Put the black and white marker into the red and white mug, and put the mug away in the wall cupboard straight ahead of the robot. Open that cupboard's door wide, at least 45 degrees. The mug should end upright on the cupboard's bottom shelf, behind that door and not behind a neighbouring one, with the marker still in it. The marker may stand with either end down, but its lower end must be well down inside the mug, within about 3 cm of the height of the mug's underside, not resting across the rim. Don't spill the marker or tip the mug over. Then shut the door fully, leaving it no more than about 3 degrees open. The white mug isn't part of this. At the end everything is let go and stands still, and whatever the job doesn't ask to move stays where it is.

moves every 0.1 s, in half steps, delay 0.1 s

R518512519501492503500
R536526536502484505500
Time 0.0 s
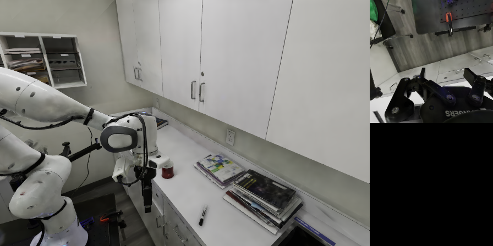C523 R465639373498598480474519595088e356534371

R572546570501468512491
R600562595503456517491
R623574612502450521486
R635582620503448523493
R640588622500448524489
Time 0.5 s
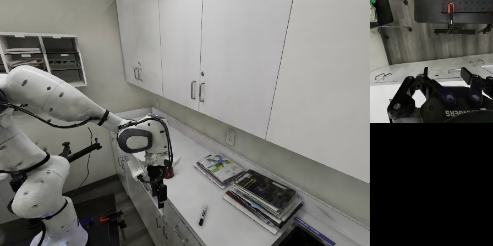C523 R476646385497598480454516587074e372532374

R642588623500448524495
R642588623498448523489
R642586623498448523494
R638586621497450521490
R633586619495452522495
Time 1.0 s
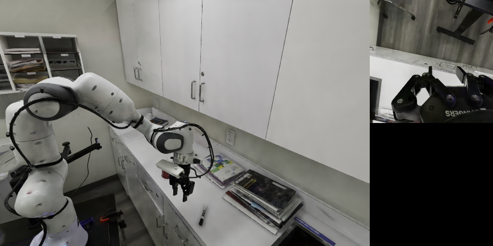C523 R497662406492597476427510567059e405537386

R625590611493454521490
R623592606491456520495
R619598595490458517493
R616602589489460515500
R602600575488466512500
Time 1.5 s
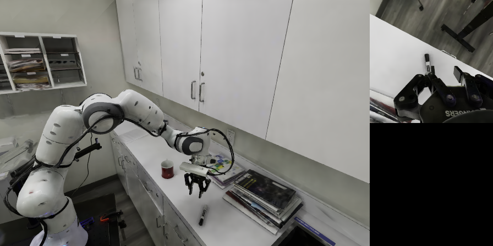C523 R516679426489595471411503545048e429554399

R591596565489472510500
R573574548490478507500
R559554535493484506500
R541526521494490504500
R530506511495494502500
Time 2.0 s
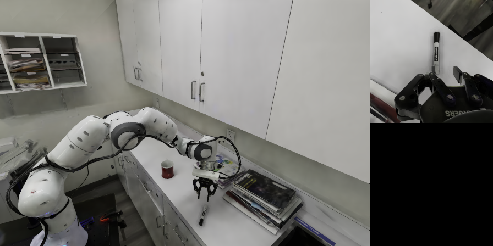C523 R527695436489593466405500531046e442574408

R522492505496494500500
R516488503
R512488503
R510490502
R507492503
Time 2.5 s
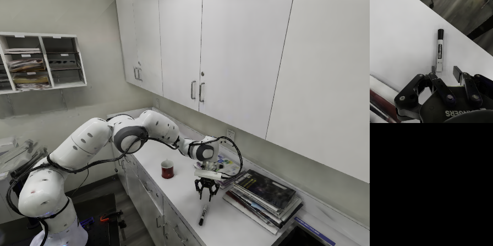C523 R529696436489593465405500530046e443578409

R505498502
hold
hold
hold
hold
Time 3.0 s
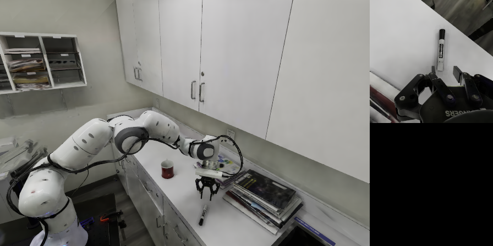C523 R530695437489593464404500528046e444579409

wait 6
R498520490502504501500
R496536485502508501500
R496550480502510501500
R496554480503512499500
R499550487503512497500
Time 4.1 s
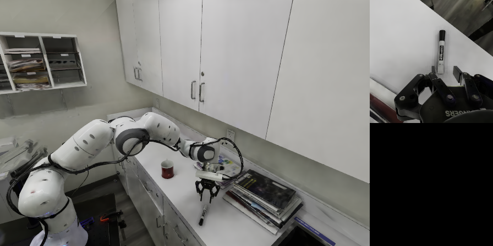C523 R530699434487592463404499530046e445580409

R501542494504510495495
R502534496504508495495
R501530498504508495500
R501528498502508495500
R501528498502508495500
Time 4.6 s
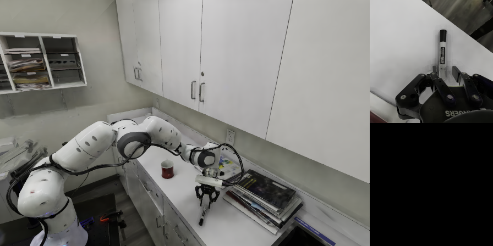C523 R529705432486592463405498531041e446583408

R502528496502506495500
R503524497502506495500
R505520498503506493500
R505514498503506493500
R505512498503506493500
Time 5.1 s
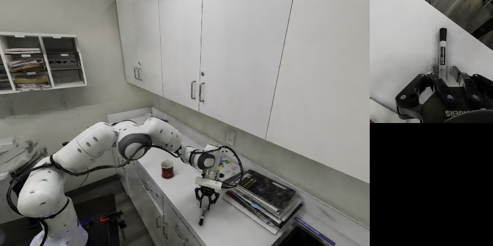C523 R528707432485592463405498532041e447584408

R503510497502506495500
R503510497502506495500
R501508498502506496500
R498506499
R497504501
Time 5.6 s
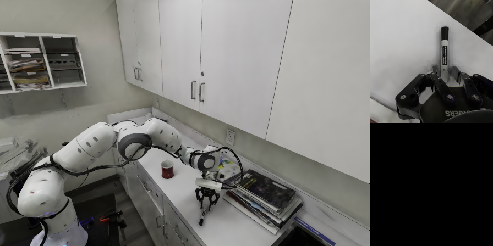C523 R529708431487592464406500534041e447584408

R497500503
R497498503
R497498503
R497498501
hold
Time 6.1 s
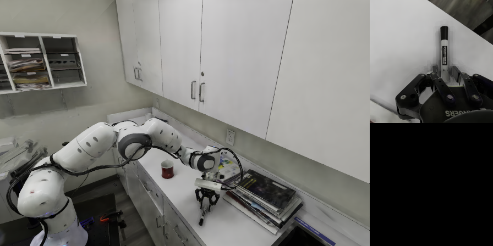C523 R529709432487593465406500535041e447584408

hold
hold
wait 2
R499496502500498500460
R499496502500498500460
R500496500500498500462
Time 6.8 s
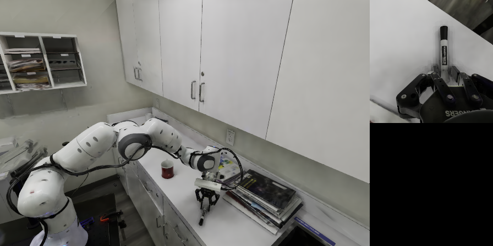C523 R529709432487593465406500535034e447584408

R500496500500498500471
R501496498500498500480
R501498498500498500486
R499498497500498500486
R498498499500498500486
hold
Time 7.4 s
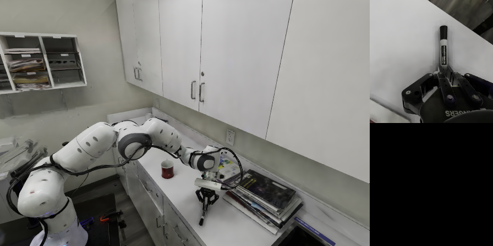C523 R529709432487593465406500535015e447584408

hold
hold
hold
R494482513505502498490
R488462527511504496490
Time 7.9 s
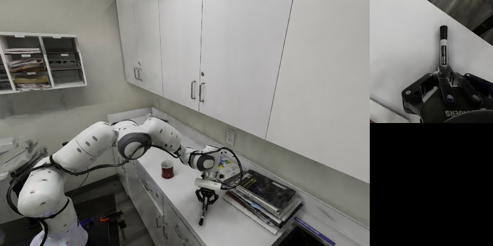C523 R529708432487593465406500534015e446583408

R474426552519506493490
R459396571526510492490
R447376584531512490490
R440368585534514489490
R434370584534516487490
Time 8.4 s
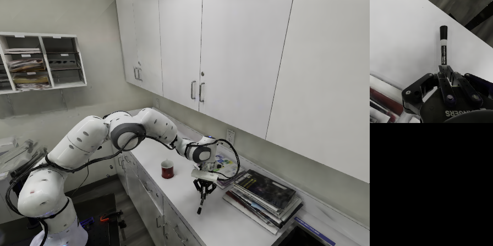C523 R526695443492597477407501536015e440571406

R429376584534516487490
R421390592534516487490
R418402599537516486490
R411422611537516486490
R406438620535516485490
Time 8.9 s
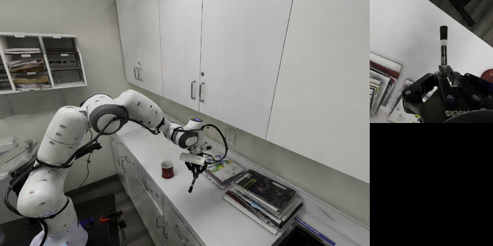C523 R516673462501600500409501542015e427553402

R402454625535518485490
R401464631533518484490
R400470635534516482490
R401470637534516482490
R399470637536516483490
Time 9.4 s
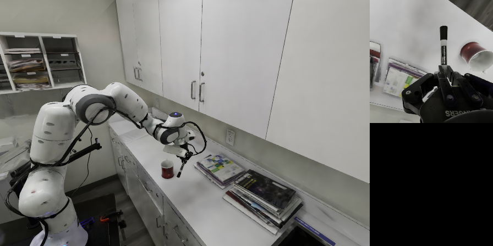C523 R499666486514597522413502549015e416545402

R400470635536516483490
R408472625531514485490
R418476614528514486490
R441480587521510488490
R459486567516508490490
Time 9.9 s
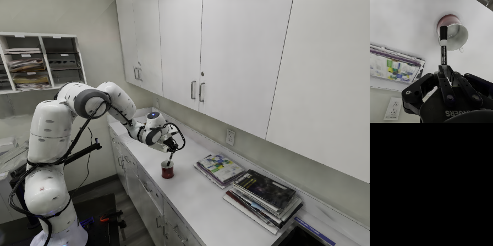C523 R481661510526588540416500555015e409544407

R480490539509506495490
R495494522503506497490
R502496514
R504498511
R501498512
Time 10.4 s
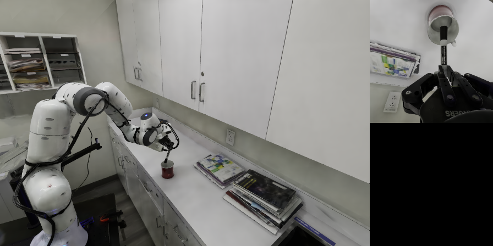C523 R477660515531585543418500558015e405544411

R501498513
R501498513
R503498512
R504498511
R506500507
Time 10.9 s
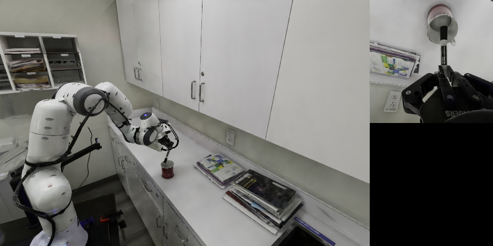C523 R477660515531585543419500558015e405544411

R505502504
R504506502
R502508501
R502508501
R502506501
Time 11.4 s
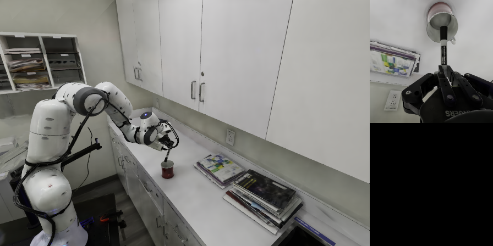C523 R477659516531584543419500558015e405544411

R502504501
hold
hold
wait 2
R496530498503498499490
R495560498505498498490
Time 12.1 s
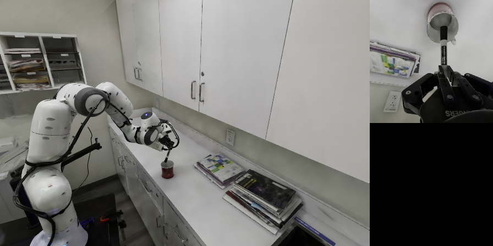C523 R477660516531585543419500558015e406545412

R495576498506498496490
R495582498509500495490
R494574499509500495490
R492560499509500495490
R494546499509500495490
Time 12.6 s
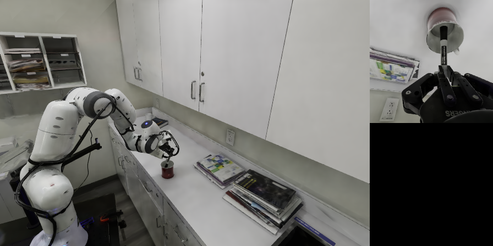C523 R477673516531584544418501557015e409550418

R496528498508500497490
R496520498508502497490
R498514499507502499490
R498514499505502498490
R498514499505502498490
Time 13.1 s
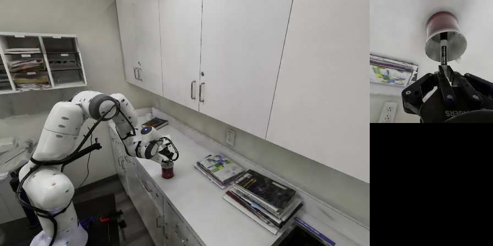C523 R476680516532583545418501557015e411554422

R500514500505502498490
R501514503508502497490
R503512503508502497490
R503506503507502499518
R503502503505502498518
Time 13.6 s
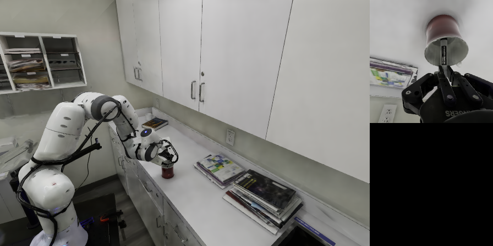C523 R476683515532583545418501557015e411555424

R503496503505502498518
R503494503505502498509
R503496503505502498500
R501496503505502498500
hold
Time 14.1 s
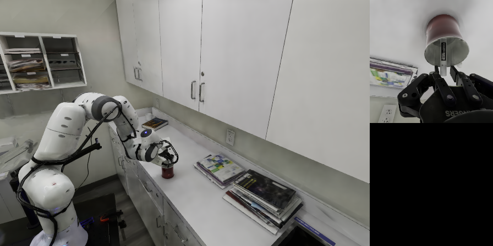C523 R476683515532583546418501557032e412556425

hold
hold
hold
R500500496
R500498496
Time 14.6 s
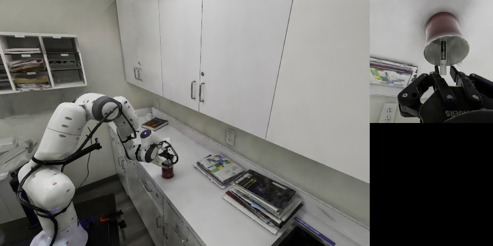C523 R477683516533582547418500557032e412556425

R497498497
R497498497
R497498497
R497498497
hold
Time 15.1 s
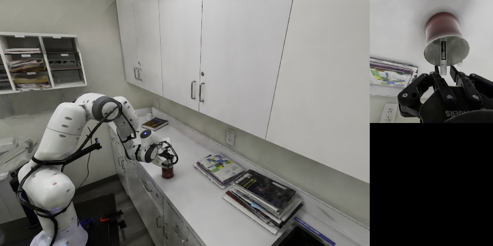C523 R477683516533582547418500558032e412556425

hold
hold
hold
hold
hold
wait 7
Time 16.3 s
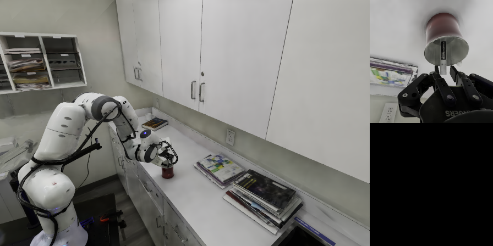C523 R476683516533582547418500558032e411555424

R494482493
R488464483
R487420470500504500505
R488384458499506502505
R505350450497514501500
R521328444497522503500
R533318442497528503500
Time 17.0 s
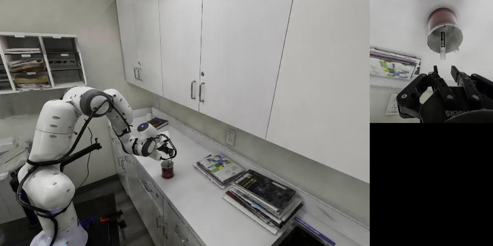C523 R477667512536581547420500560037e405547416

R533318447498530505500
R530322452500530504500
R534326454501530503500
R544328456501526498500
R552326458502526495500
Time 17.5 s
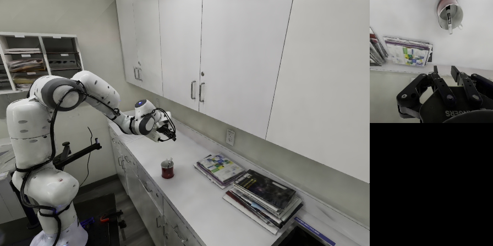C523 R484633504542581542430499572037e393535397

R557324462504522491505
R560322464505520489505
R563320463507518485505
R567320462507516484500
R568320461509514480500
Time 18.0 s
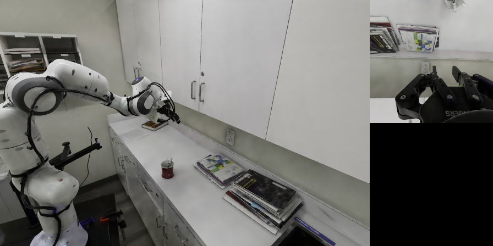C523 R491600497550576542437498578042e387531382

R570320461510514478500
R570320461509510475500
R570320461509508475500
R566332466507506475500
R562346469506506476500
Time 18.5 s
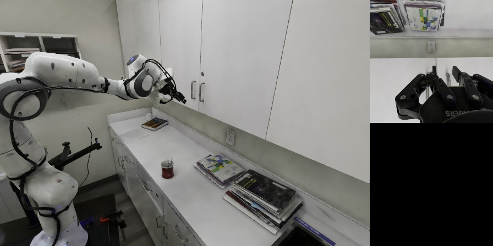C523 R500567490560564548440496580043e383531374

R553380475504506482500
R545410483500506485500
R535448491498504490500
R529472498496504494500
R525486498495504496500
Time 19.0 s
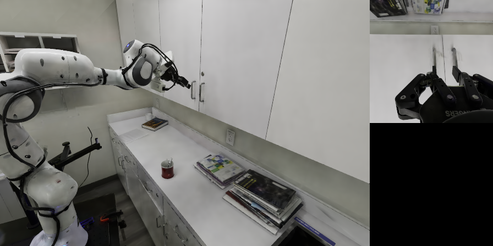C523 R505548486566556550441497581043e382531371

R524490500495504498500
R524490500495504498500
R524490500495504498500
R523492502495504498500
R518496504
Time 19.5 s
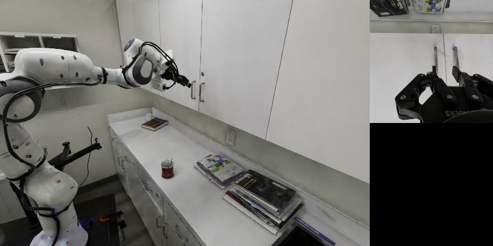C523 R506547486567556549441498581043e383531372

R513500506
R507500503
hold
hold
R497498497
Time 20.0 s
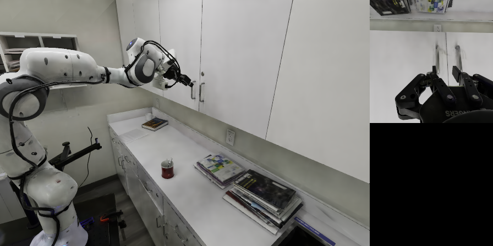C523 R509547487568556548442500582043e384531374

R495500496
R495500498
R495500498
R495500498
R495500498
R495500498
R495502498
R494502499
R494502499
R496504500
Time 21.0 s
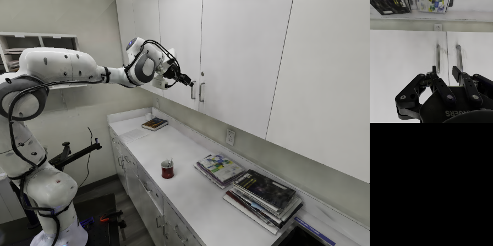C523 R509546486568556547443500582043e384531374

R496504500
R496504500
R498504499
hold
hold
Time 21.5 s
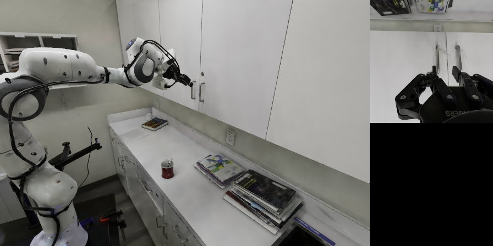C523 R508546486568556547443500582043e384531374

hold
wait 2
R527520514
R550540529
R574558544501502498500
R593568557
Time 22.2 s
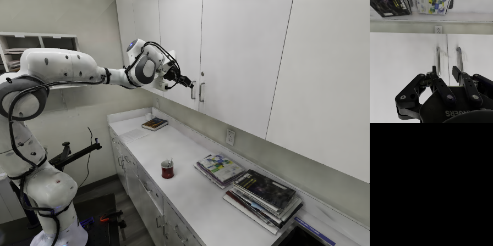C523 R510550487568557547443500582043e384531376

R590556558
R580536551
R565516545502498495496
R555504538502498495500
R543496530502498495500
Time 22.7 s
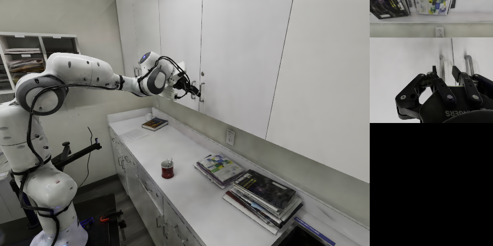C523 R520561493568558546444499583040e391532386

R537492525502498495500
R532490521502498495462
R528488517501496494461
R526488516501496494464
R524488515501496494474
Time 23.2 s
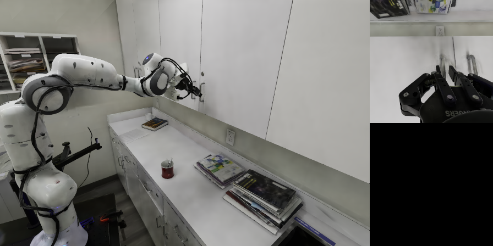C523 R522562494568558546445499583022e392533388

R523488517502498495483
R523490512502498496491
R524490511502500496494
R524490511500500496494
R524490511501500494494
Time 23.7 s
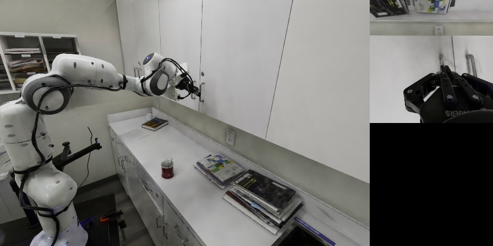C523 R522562495567558547443499582006e392533388

R524490511
R524490511
R524490511
R524490511
R514490504
R504490495501496494494
R481490474501492494494
R456490452501488494494
R425490418502482496494
R396494390503478499500
R377500370501476503500
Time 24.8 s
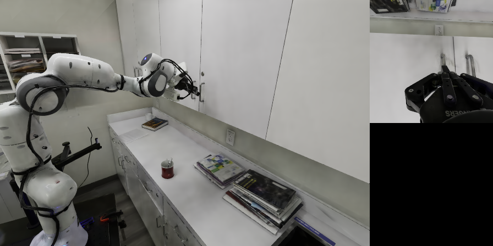C523 R520560490567556549440501580001e390532384

R500500500500500500500
R500500500500500500500
R520510529
R519516531
R512508523
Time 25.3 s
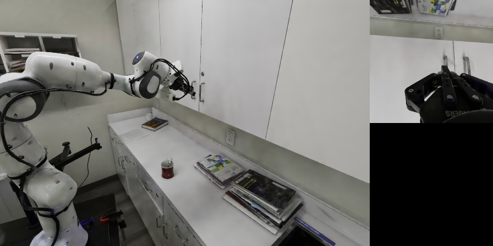C523 R515558482565555552437502578001e385531374

R506500516
R502496510
R499496508
R499496508
R499500506
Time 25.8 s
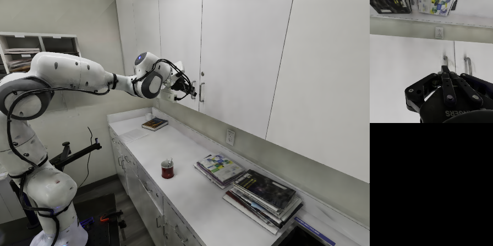C523 R516559483566555551437502578001e386531376

hold
hold
hold
hold
hold
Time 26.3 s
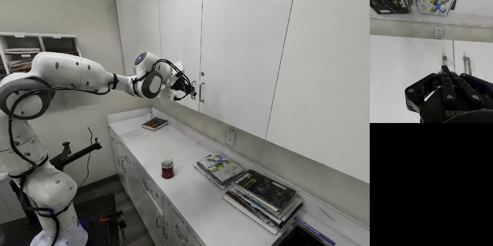C523 R516559484566555551438502578001e386531377

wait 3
R506500520500504500522
R515502540501510503522
R525504553501512503533
R535506558497514501524
R544508548496510500515
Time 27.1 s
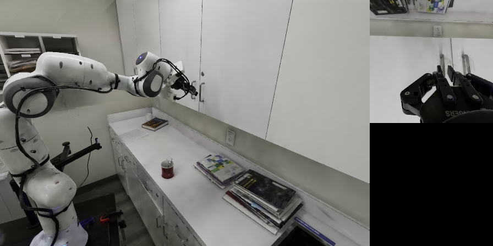C523 R517559489566555551440499580025e388531381

R549508537496508500507
R539504520494506499500
R535502514496504500500
R527500512
R521498507
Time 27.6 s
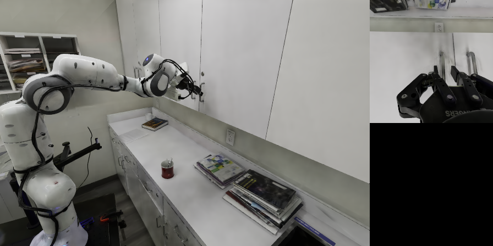C523 R524560496569555548443499582036e393533389

R516498507
R513500506
R508500501495500502464
R504500500493498501464
R502500496493498501467
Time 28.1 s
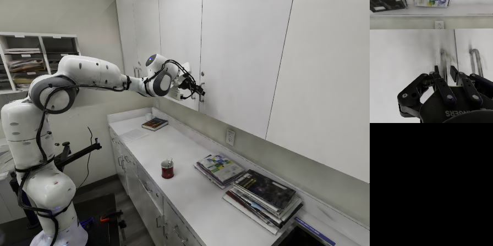C523 R526560498569554548444498583028e395534392

R500500496493498501476
R498500495493498501486
R499500493493498501491
R499500493493498501491
R499500493493498501491
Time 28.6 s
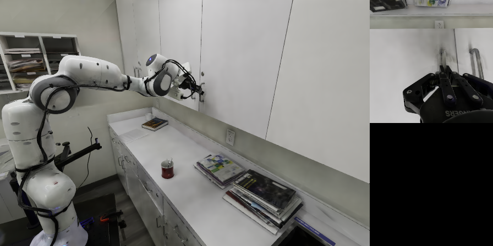C523 R527560498569555548444498583009e395534392

R499500493
R501500494
R500500496
R500500496
R499500493
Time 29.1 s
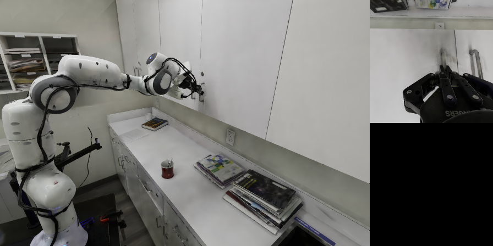C523 R526560498568556547443500582009e395534392

R497500492
R494500489
R491500487
R486500483500498500491
R481500478
R481500478
R480500480
R482500481
R484500482
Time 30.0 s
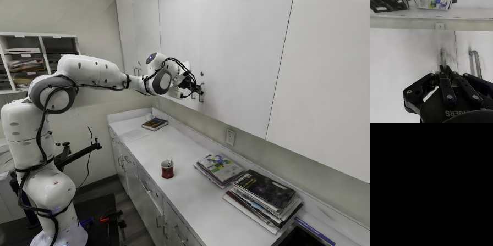C523 R526560497568556547443501582009e394534392

R486500483
R486500483
R487500485
R491500487
R495500491
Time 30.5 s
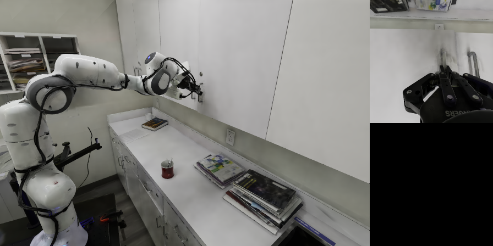C523 R524560496567557547442501581009e393533390

R502500496
R504500500
R508500501
R508500501
R508500501
R508500501
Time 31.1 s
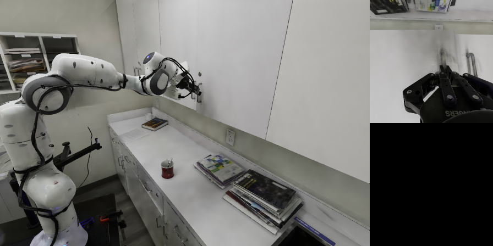C523 R523560495567557548442500581009e392533389

R508500501
R508500501
R508500501
R502500496501500498491
R495500491501498498491
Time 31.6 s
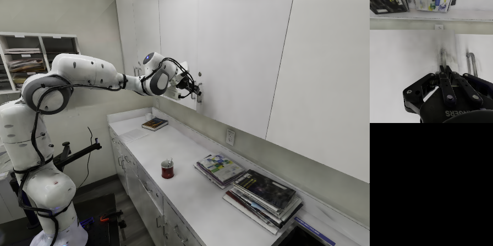C523 R523560495567556548442500582009e392533388

R484500482501496498491
R473500472500494500491
R456500456499490502491
R443500441497488501491
R429500424497486501491
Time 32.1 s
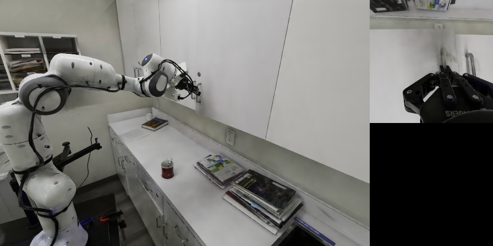C523 R521560493568555549441500581009e391532386

R419500411498484504491
R411500396498480504491
R406500383498478504491
R404500367501476503491
R403500355501476503491
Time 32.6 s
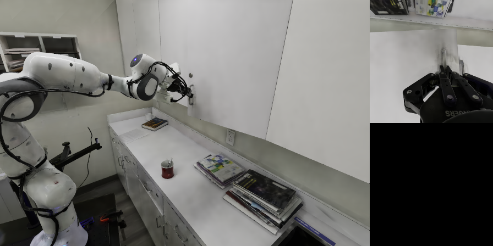C523 R509560481563555554434502575009e382531370

R408500344500474504491
R413500338500474504491
R423500334500474504491
R432500334503472503491
R443500334503472503491
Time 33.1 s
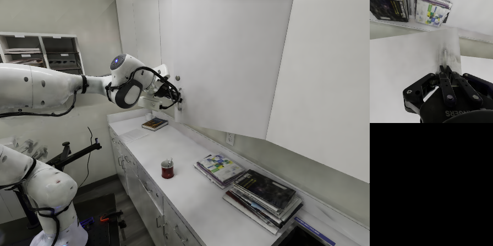C523 R495560457556556561425502566009e370538344

R453500336503472503491
R464500337502472501491
R473500341502472501491
R484500346503472499491
R490500351501474498491
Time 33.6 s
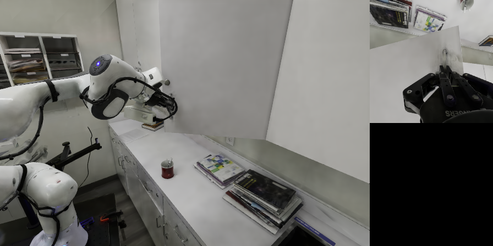C523 R488560427546556569417500555009e362554321

R499500361498474499491
R505500373496474498491
R507502391496476500491
R510502406496478500491
R509500427494478499491
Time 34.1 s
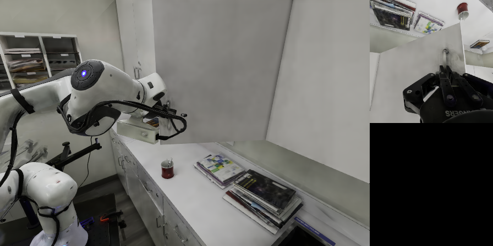C523 R489560401539554575412499547009e359567312

R508500444494478499491
R502500466494480499491
R499500482496482500491
R495500496496484500491
R492500503496486500491
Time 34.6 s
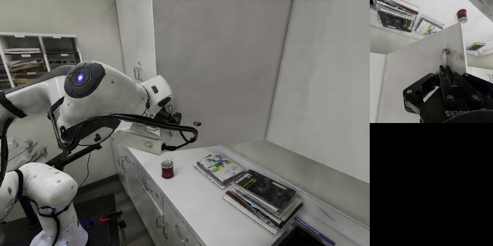C523 R491560390535554576410499543009e360569310

R492500507496486500491
R491500509496486500491
R491500511496486500491
R491500511496488500491
R490500513496488500491
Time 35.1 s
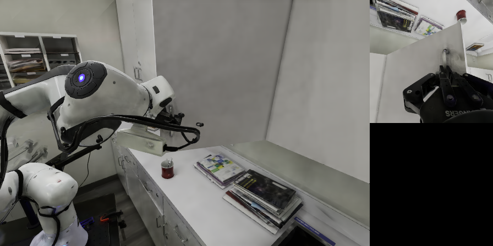C523 R492560389534554577409499541009e361569309

R490500513496490498491
R491500511498492499491
R492500507
R494500504
R496500500
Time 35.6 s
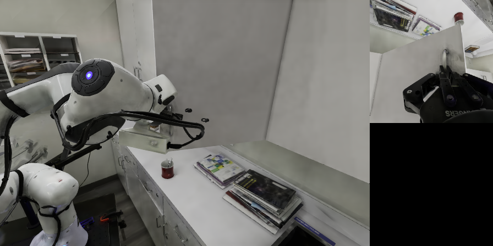C523 R491560390531555577407500537009e363569309

R496500500
R496500500
R496500500
R496500500
R496500500
R496500500
R496500500
R496500500
R496500500
R496500498
R496500498
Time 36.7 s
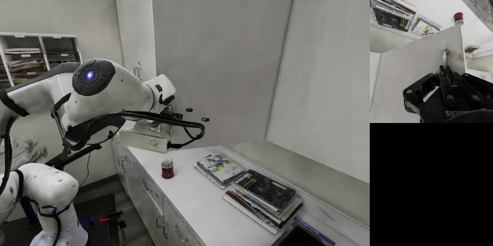C523 R491560391530555577407500536009e363569309

R496500498499502502519
R496500498499502502519
R496500498499502502519
R505492498501504498510
R508490501
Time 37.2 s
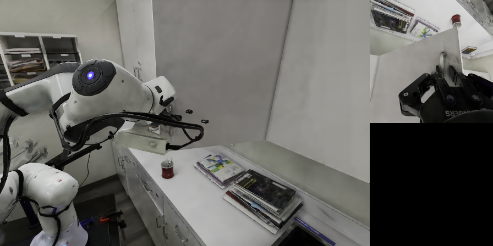C523 R489561390528557577406499535028e363569309

R510492502
R510494502
R510494502
R510494502
R508496501
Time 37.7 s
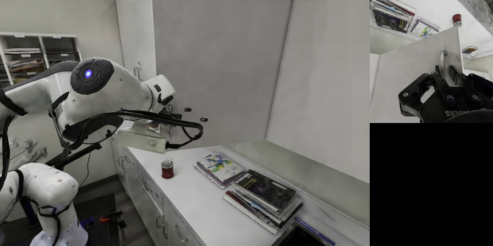C523 R490561390530556577407500536028e363569309

R504498502
hold
R493500486
R485500469499504502500
R470500440497508503500
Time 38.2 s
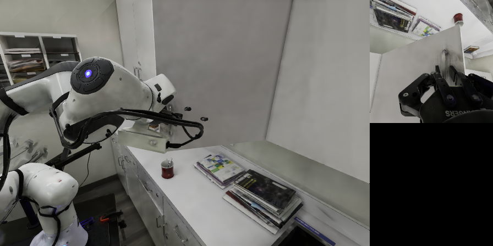C523 R490560390531556577407500537028e362568310

R454502418495510502500
R412506427491516505500
R380510446488522508500
R353520486484530510500
R339530515479536512500
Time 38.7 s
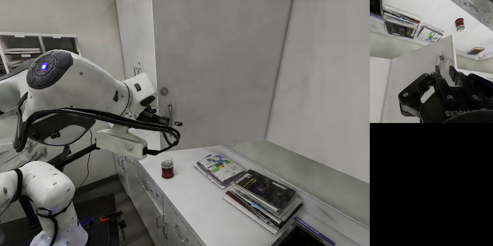C523 R482559380537560571412500547028e349569314

R353548554472542518500
R372562580468546523500
R404572606465548528500
R431578618463548534500
R454580626465548539500
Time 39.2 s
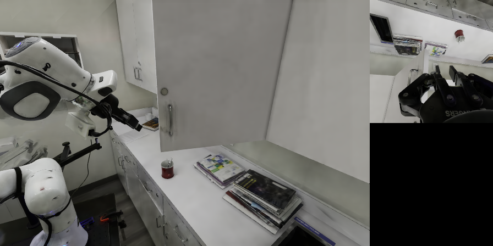C523 R459566393545575548427500568028e327569329

R471578632468548542500
R487580632472550542500
R497580633475552541500
R509580631479554537500
R520576632483556532500
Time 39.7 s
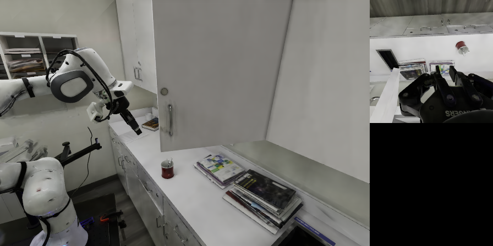C523 R453584420535591521451499587028e330553346

R533578631489558524500
R546582632495560515500
R553586631498562510500
R557590631498562504500
R557592631500560500500
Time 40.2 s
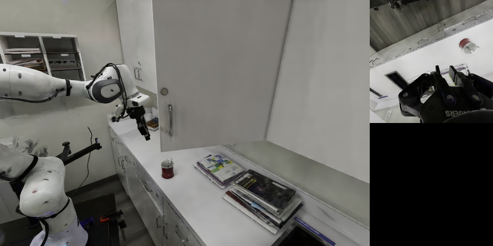C523 R458604444527596504485500599028e346538367

R559592632502558496500
R558594629500552489500
R556596628500546485500
R546596626504532477500
R537594622504522471500
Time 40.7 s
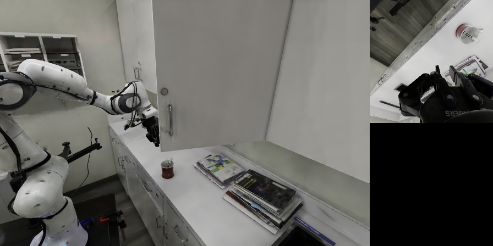C523 R466626467530595496519498598028e367532385

R526588613507510466500
R519582605507502464500
R511572593508494462500
R509564583506488461500
R510562575506486461500
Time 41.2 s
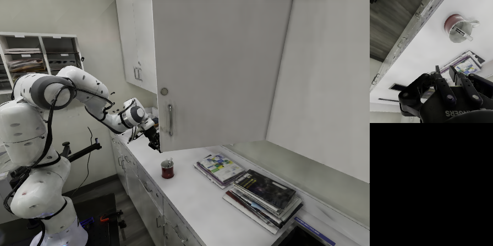C523 R468647484548588497522491597028e388533394

R510564570505484460500
R513570567505482459500
R519576561502484457500
R529578548500486456500
R537580541498488455500
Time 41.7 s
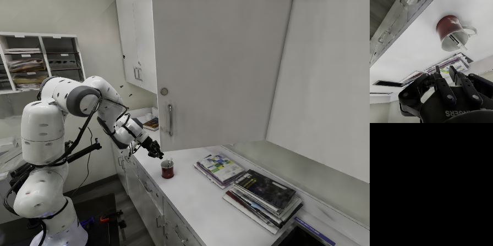C523 R466664494565576505508486599028e405540401

R540560533499492462500
R539540531500494467500
R538506528501496474500
R534482526503496479500
R533466524504498482500
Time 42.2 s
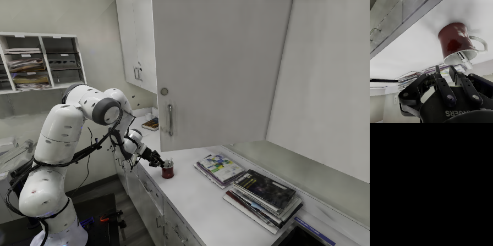C523 R467680495573568507502488599028e416549410

R532458521504498482500
R531458518504498482500
R529458518503498484500
R522464514502498486500
R514472508500500489500
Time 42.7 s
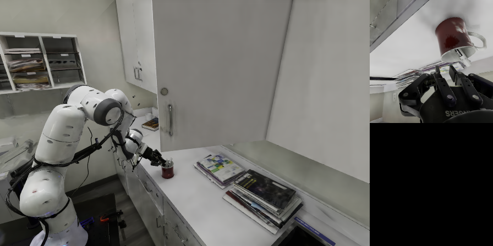C523 R470678498576564508501487599028e416550411

R506482501501500494500
R502488496
R501494494
R499498493
R497502492
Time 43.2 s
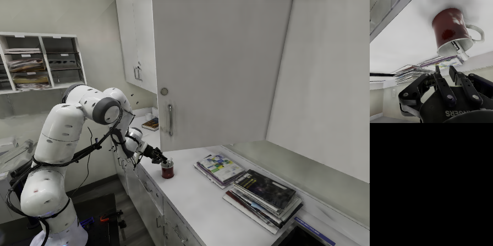C523 R471675499579561508501486599028e415549412

R494504493
R494504493
R495504496
hold
hold
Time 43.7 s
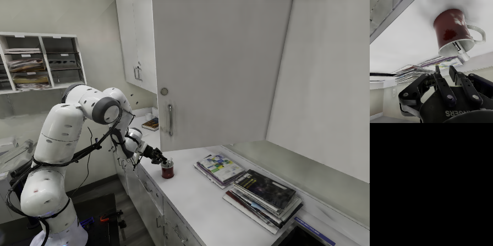C523 R471675498579561508501486599028e415549411

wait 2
R508524501
R515542500
R519556502
R518564504
R513562510
R512556517
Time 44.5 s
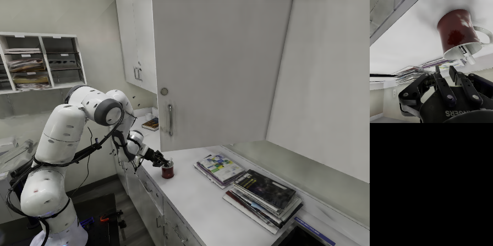C523 R473679496579561508500486599028e417551412

R511548520
R510542522
R510538522
R511536520
R511536520e535538514
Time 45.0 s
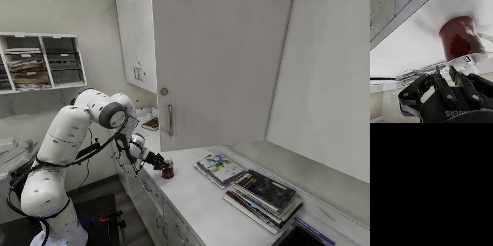C523 R474685496578562509500486599028e420554414

R511534518e536538512
R510528518
R508524517
R508518517
R506514516
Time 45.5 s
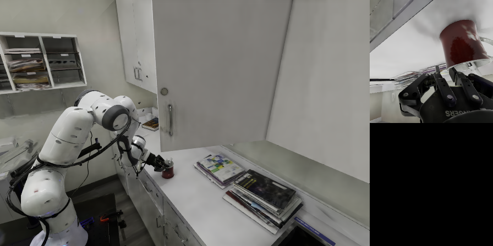C523 R474688496578562509500486599028e422556415

R506512516
R507512514
R506514511
R505514509
R502510505
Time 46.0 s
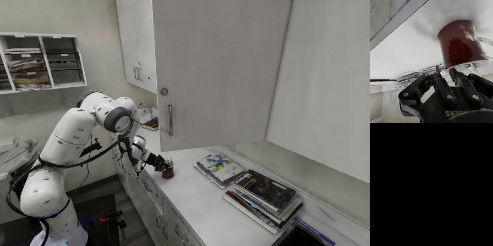C523 R475689498578561508500486599028e424558415

hold
hold
R498494499
R499494497
R500494496
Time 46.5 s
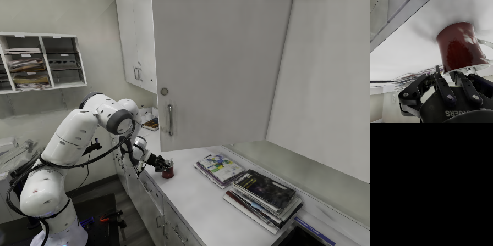C523 R475690499578562508501485599028e425560416

R500494496
R500494496
R500494496
R500494496
R500494496
R500494496500500500472
R500496496500500500472
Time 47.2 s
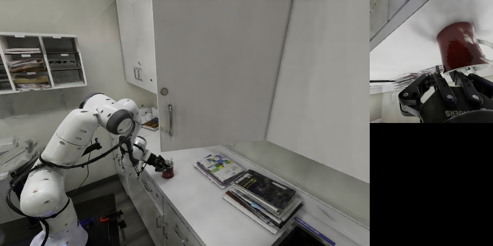C523 R475690499578562508501486599027e425559416

R498498495500500500475
R498500495500500500484
R498500495500500500493
R499500497500500500493
R499500497500500500493
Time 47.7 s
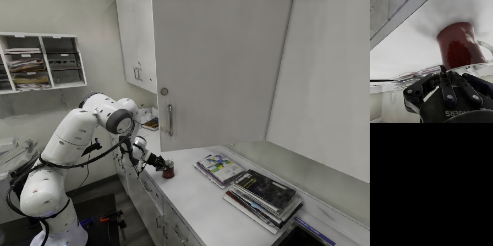C523 R475689498578561508500486599008e425559416

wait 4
R500490500
R500480500
R502450501502498501493
R503420503502496501493
R505384502501492503493
R504358500499490502493
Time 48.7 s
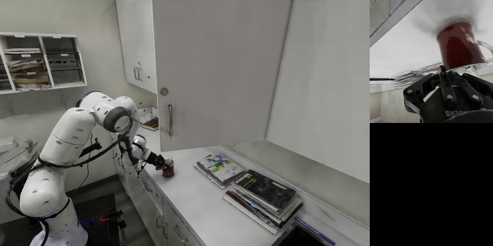C523 R476685498578561509499486599008e422555413

R507342490500490500493
R510336483500488500493
R516334470501490498493
R520332461499490497493
R529330450499492497493
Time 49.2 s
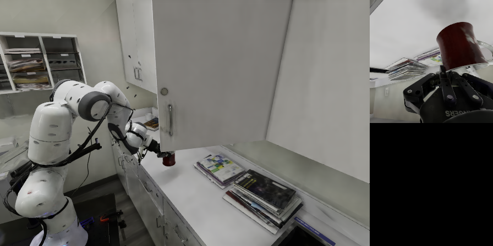C523 R479660496577562514493486599008e408542402

R533330442499494497493
R537328438
R540328435500496496493
R542328436502496496493
R542328436502494496493
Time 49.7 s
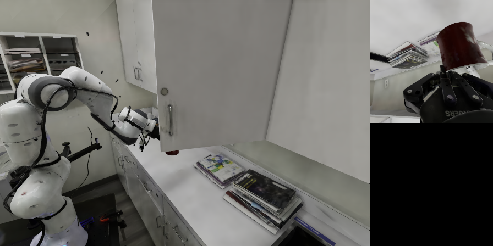C523 R487632486576563516490487599008e387533391

R543330438502494496493
R543332438502494496493
R542334442501494498493
R539338447501492498493
R542344455501490498493
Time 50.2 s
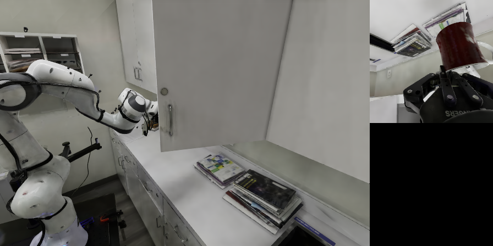C523 R497602472577562517489486598007e370531383

R549346460501490498493
R561350471500488500493
R572354477499488502493
R583360491497486503493
R591366502497484503493
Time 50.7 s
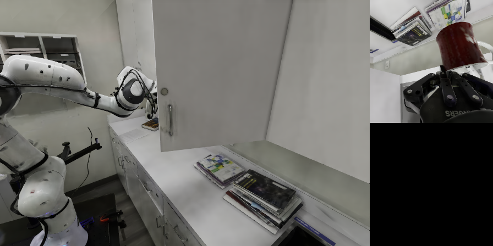C523 R505575461577560522484485598007e366531375

R603378520497482503493
R615390537496480505493
R619412552496478505493
R619426562496478505493
R601448563497482503493
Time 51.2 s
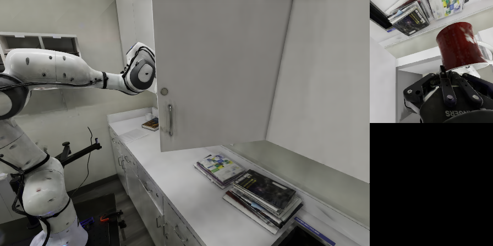C523 R520553459574560529475485596007e375531375

R584462562497484503493
R558478552497488503493
R538486543497492503493
R526490536497494501493
R519492531
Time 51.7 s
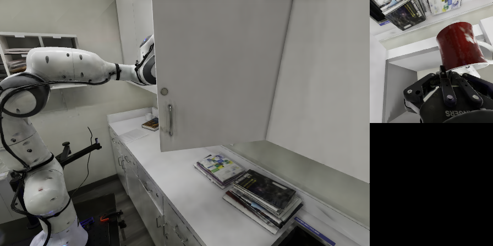C523 R530548463572561533469486594007e385531380

R516494527
R517496525
R516494523
R514490517
R509486509
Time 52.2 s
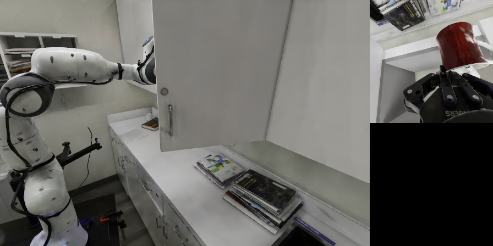C523 R531549466571562534467486593007e387531382

R504488502
R499492497
R497496497
R495500496
R495502498
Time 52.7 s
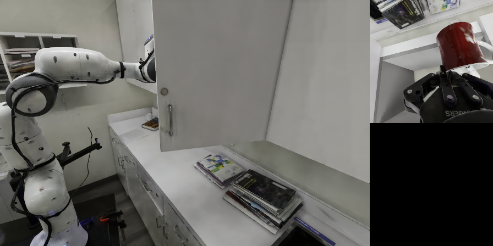C523 R532547467571561534467486593007e389532383

R495502498
R495502498
R495502498
R495502498
R495502498
R495502498
R495502498
R519504515
R543506535
R550506540
R574504555
R589502564
R583498559
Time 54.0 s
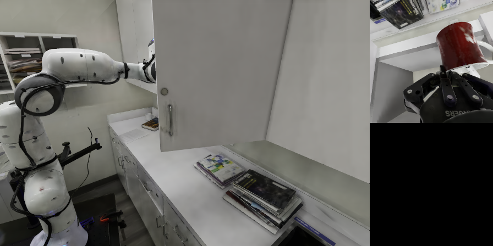C523 R536548471571562534467486593007e393533386

R591498565
R594496569
R585494560
R587496561
R584496557
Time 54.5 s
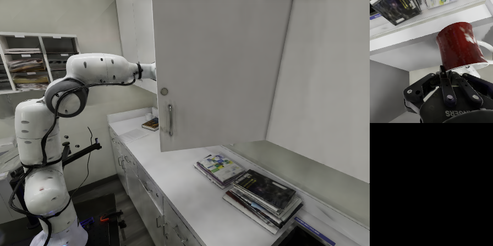C523 R548549479570562534467486593007e405538395

R581496554
R572496545
R565502536
R558508528
R552510521
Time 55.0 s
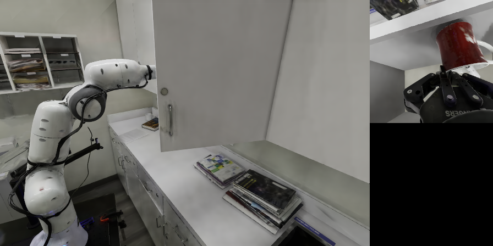C523 R556550487571562534467487593007e415545403

R545510516
R540508514
R533512508
R528514506
R523514502
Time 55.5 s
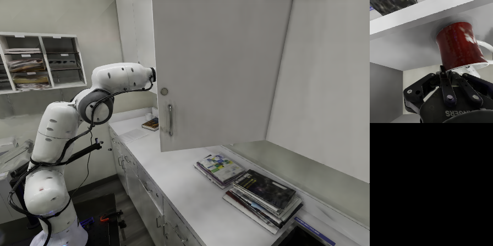C523 R560552490571562534467487593007e419548405

R522512501
R522512501
R522512501503500499521
R522512501503500499521
R522512501503500499519
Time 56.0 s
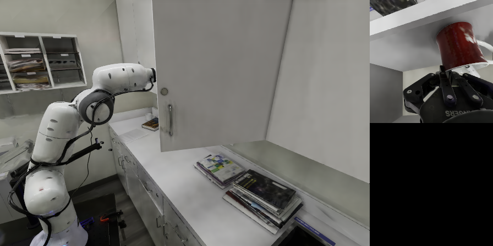C523 R560553490571562533467487593013e419549406

R522512501503500499511
R522512501
R522512501
R516508503
R511504505
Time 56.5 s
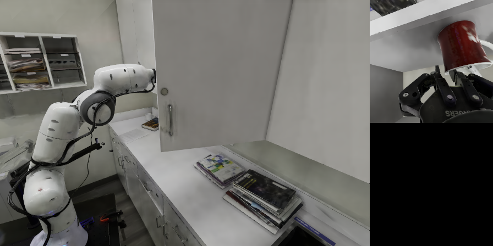C523 R562554489570562534467486593028e420549405

R505500504
hold
R498496499
hold
hold
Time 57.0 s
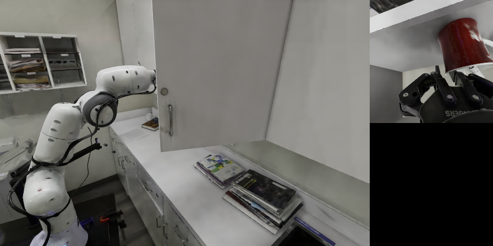C523 R563554490571561535467486593028e422551406

R496502498
R496502498
R496502498
R496502498
R496502498
R497502497
R496502498
R496502498
R497502497
R497502497
R496502498
R497502497
R495490496
R492476494
R476456485
R461438476496498498500
R423446452492496499495
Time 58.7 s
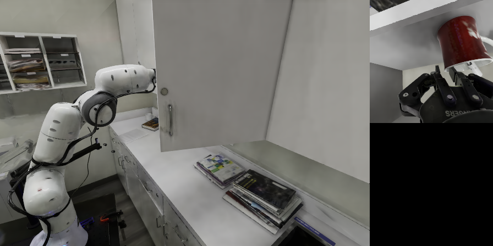C523 R562551490571561535466486593028e420549405

R388462432490492498495
R360484415488490497494
R343496405486490496500
R333504398487490494495
R329508397487488494500
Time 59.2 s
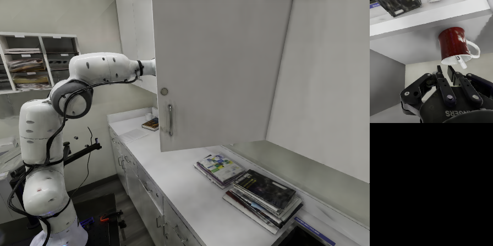C523 R545542480572560535462493592020e404538394

R330510391490488493495
R332508387492488494500
R334506381495490496495
R338502379496490498500
R339500375500488500495
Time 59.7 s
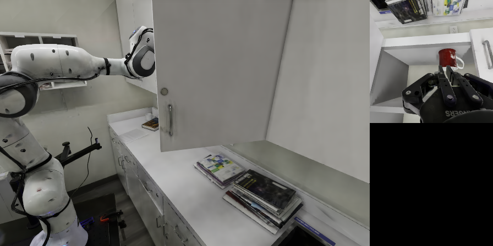C523 R517541463571560535455501589013e376531375

R339498375502488505500
R337500376503486508500
R336498378505486509500
R339496381505484509495
R340496384505484509495
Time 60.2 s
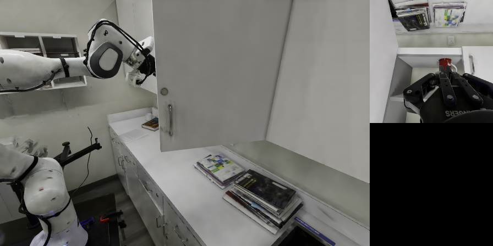C523 R490538441570561537450504587008e351538355

R350494380505482509494e398602395
R362494374505480509500e411606405
R391494361506476507500
R417494353506474507500
R454494348506470505500
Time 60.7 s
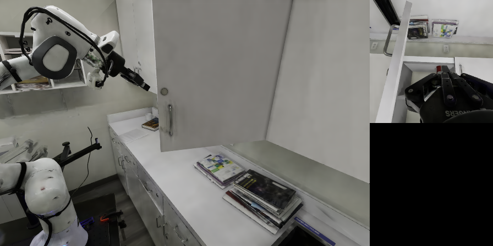C523 R465537416564564542443504582001e334555337

R481494353506466505500
R509492357506466505498
R528488359506466505498
R559482379505464502498
R584480395504460502498
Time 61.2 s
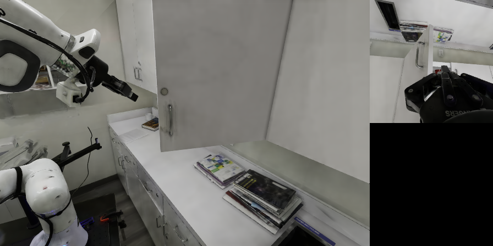C523 R463539387555564553429502571001e334567325

R607480452504460502498
R626480498504462502498
R628480533501468503498
R620478545499474502498
R598474535497484501498
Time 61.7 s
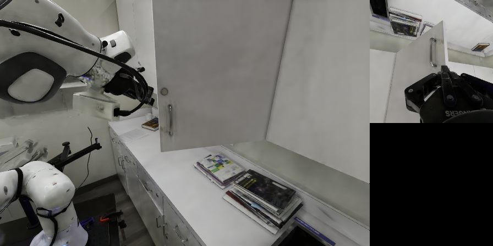C523 R478540382540561568414499551001e352565315

R580472523498490499498
R556472508
R538474498
R527476493
R524478491
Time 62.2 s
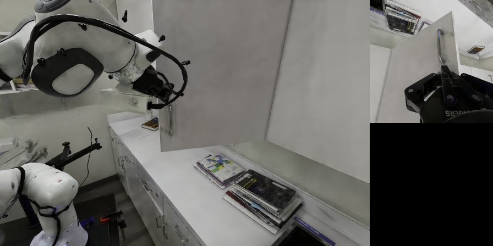C523 R487539387536562570411501545001e363560316

R523480493
R522480495
R520482496
R515486500
R508494501
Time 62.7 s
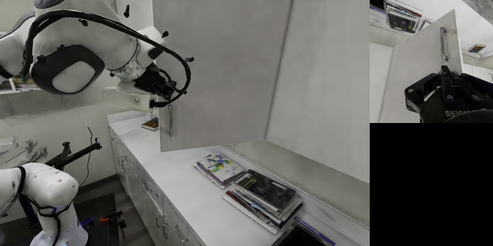C523 R489537385537561570411500546001e364559317

hold
hold
R495502498
R495502498
R495502498
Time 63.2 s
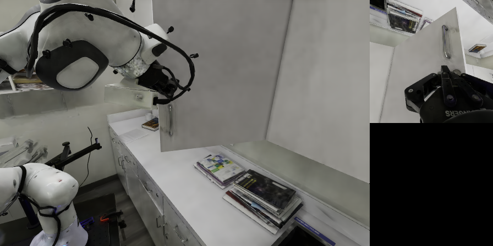C523 R491536386536562570411500546001e366557318

R496502500
R496502500
R496500500
R496500500
R496500500
R508502517
R518502534
R522502545
R524502550
R521502551
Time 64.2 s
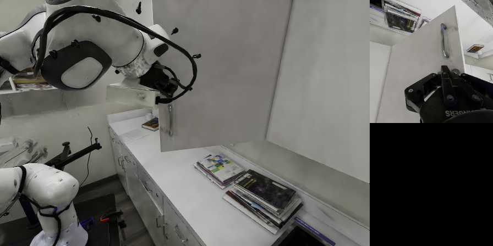C523 R490536389534562571410500544001e367557318

R516500551502508501498
R510500561502512501498
R504498570502516501498
R497498591500518500498
R495502603500520500498
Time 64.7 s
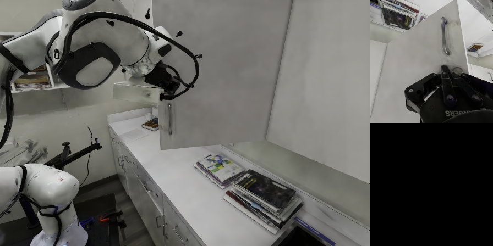C523 R491536397535561571410500544001e368555319

R499504585500520500498
R503508585500520500498
R507508587500522500498
R508508589500522500498
R513508598499524502498
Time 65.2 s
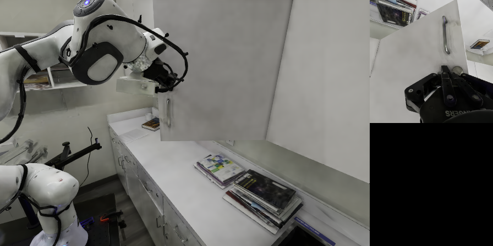C523 R489535413539561569413500549001e367552323

R517508604499524502498
R520508606499524502498
R525508606500522500498
R530508604500522500498
R533508603500522500498
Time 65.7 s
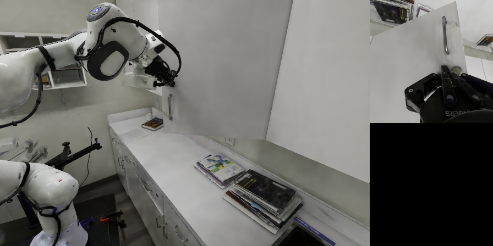C523 R490535431544562565417500556001e368545331

R538506601500522500498
R543504600500522500498
R548502598500522500498
R555498597501522498498
R561498598501522498498
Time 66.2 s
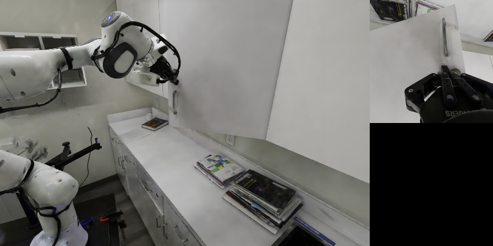C523 R494537449549562561422500563001e372539342

R564496597501522498498
R568496597501522498498
R573496596501522498498
R576496594501522498498
R582496592501522498498
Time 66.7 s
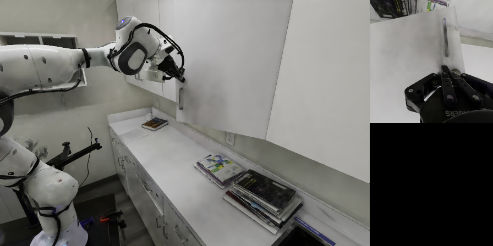C523 R501537465554562557427500569001e378533357

R586496591501522498498
R589496590503522499498
R592494588503522497498
R594494584503522497498
R592494579503520497498
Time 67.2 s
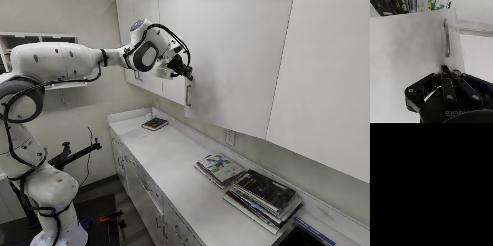C523 R512537479558563551434500575001e385531374

R575494558503516497498
R568494548503514497498
R562494539503514497498
R555494534503512499498
R550496529503512499498
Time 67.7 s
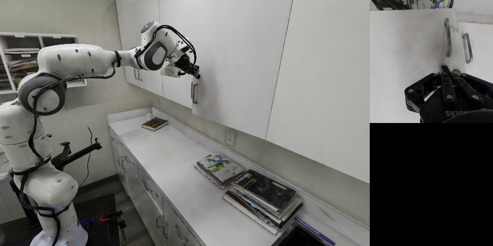C523 R521537488562562548438501579001e392533387

R544498524502510501498
R539502520502510501498
R536502516502510501498
R535502514502510501498
R535502514501510503498
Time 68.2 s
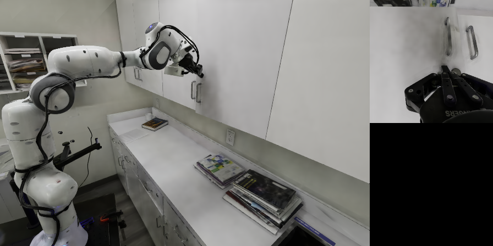C523 R526536492564561547440501580001e395534393

R535504514503510503498
R531504509504508502498
R528504506502508501498
R523504504502506501498
R520504500502506501498
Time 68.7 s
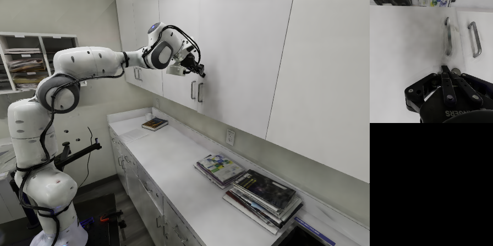C523 R528536494564562546441501581001e397535396

R518504499502506501498
R518504499502506501498
R515504500501506503498
R513504501
R505504502
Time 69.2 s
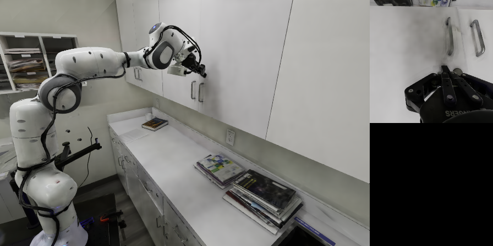C523 R530536494565562545443501582001e398536397

R501502503
hold
R496498500
R496498498
R496500498
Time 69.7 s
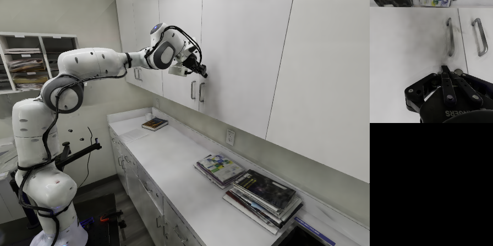C523 R531536494565562544444500583001e399536398

R496500500
R496502500
R496500500
hold
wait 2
R482500487500500500514
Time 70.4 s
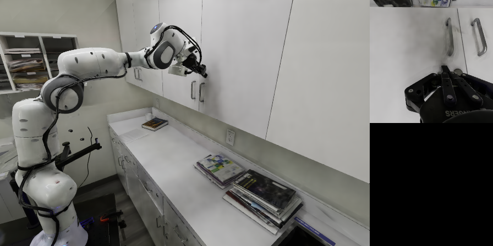C523 R531536495565562544444500583001e398536397

R467500476500500500509
R438502457500500500526
R413504439500500500517
R401508433500498500531
R396510433501498498522
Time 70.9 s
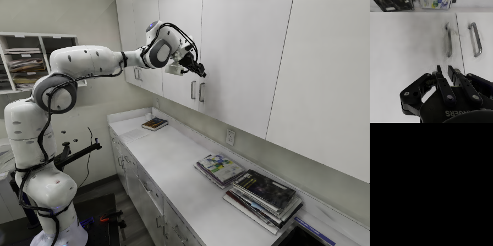C523 R525535490565562543445500583026e395534392

R411514445501496498519
R427518458501498498511
R452520476
R471520487
R485518495
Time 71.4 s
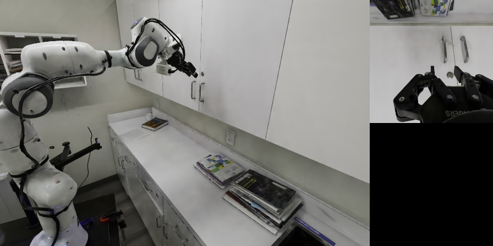C523 R513534482564563544444499583050e387531379

R492514499
R495510502
R495508502501498494500
R495506502
R496504498
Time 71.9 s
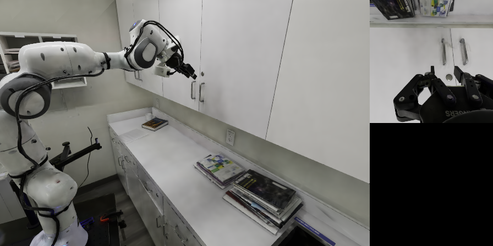C523 R512536482565562544444500583050e386531377

R500500496
R502500495
R503498497
hold
hold
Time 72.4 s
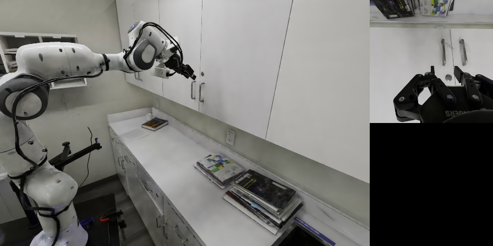C523 R511536481565562545443500582050e385531376

hold
hold
hold
hold
hold
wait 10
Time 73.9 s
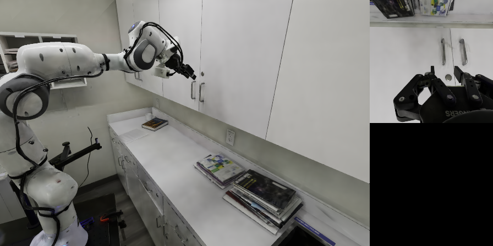C523 R511536482565562545443500582050e385531376

done
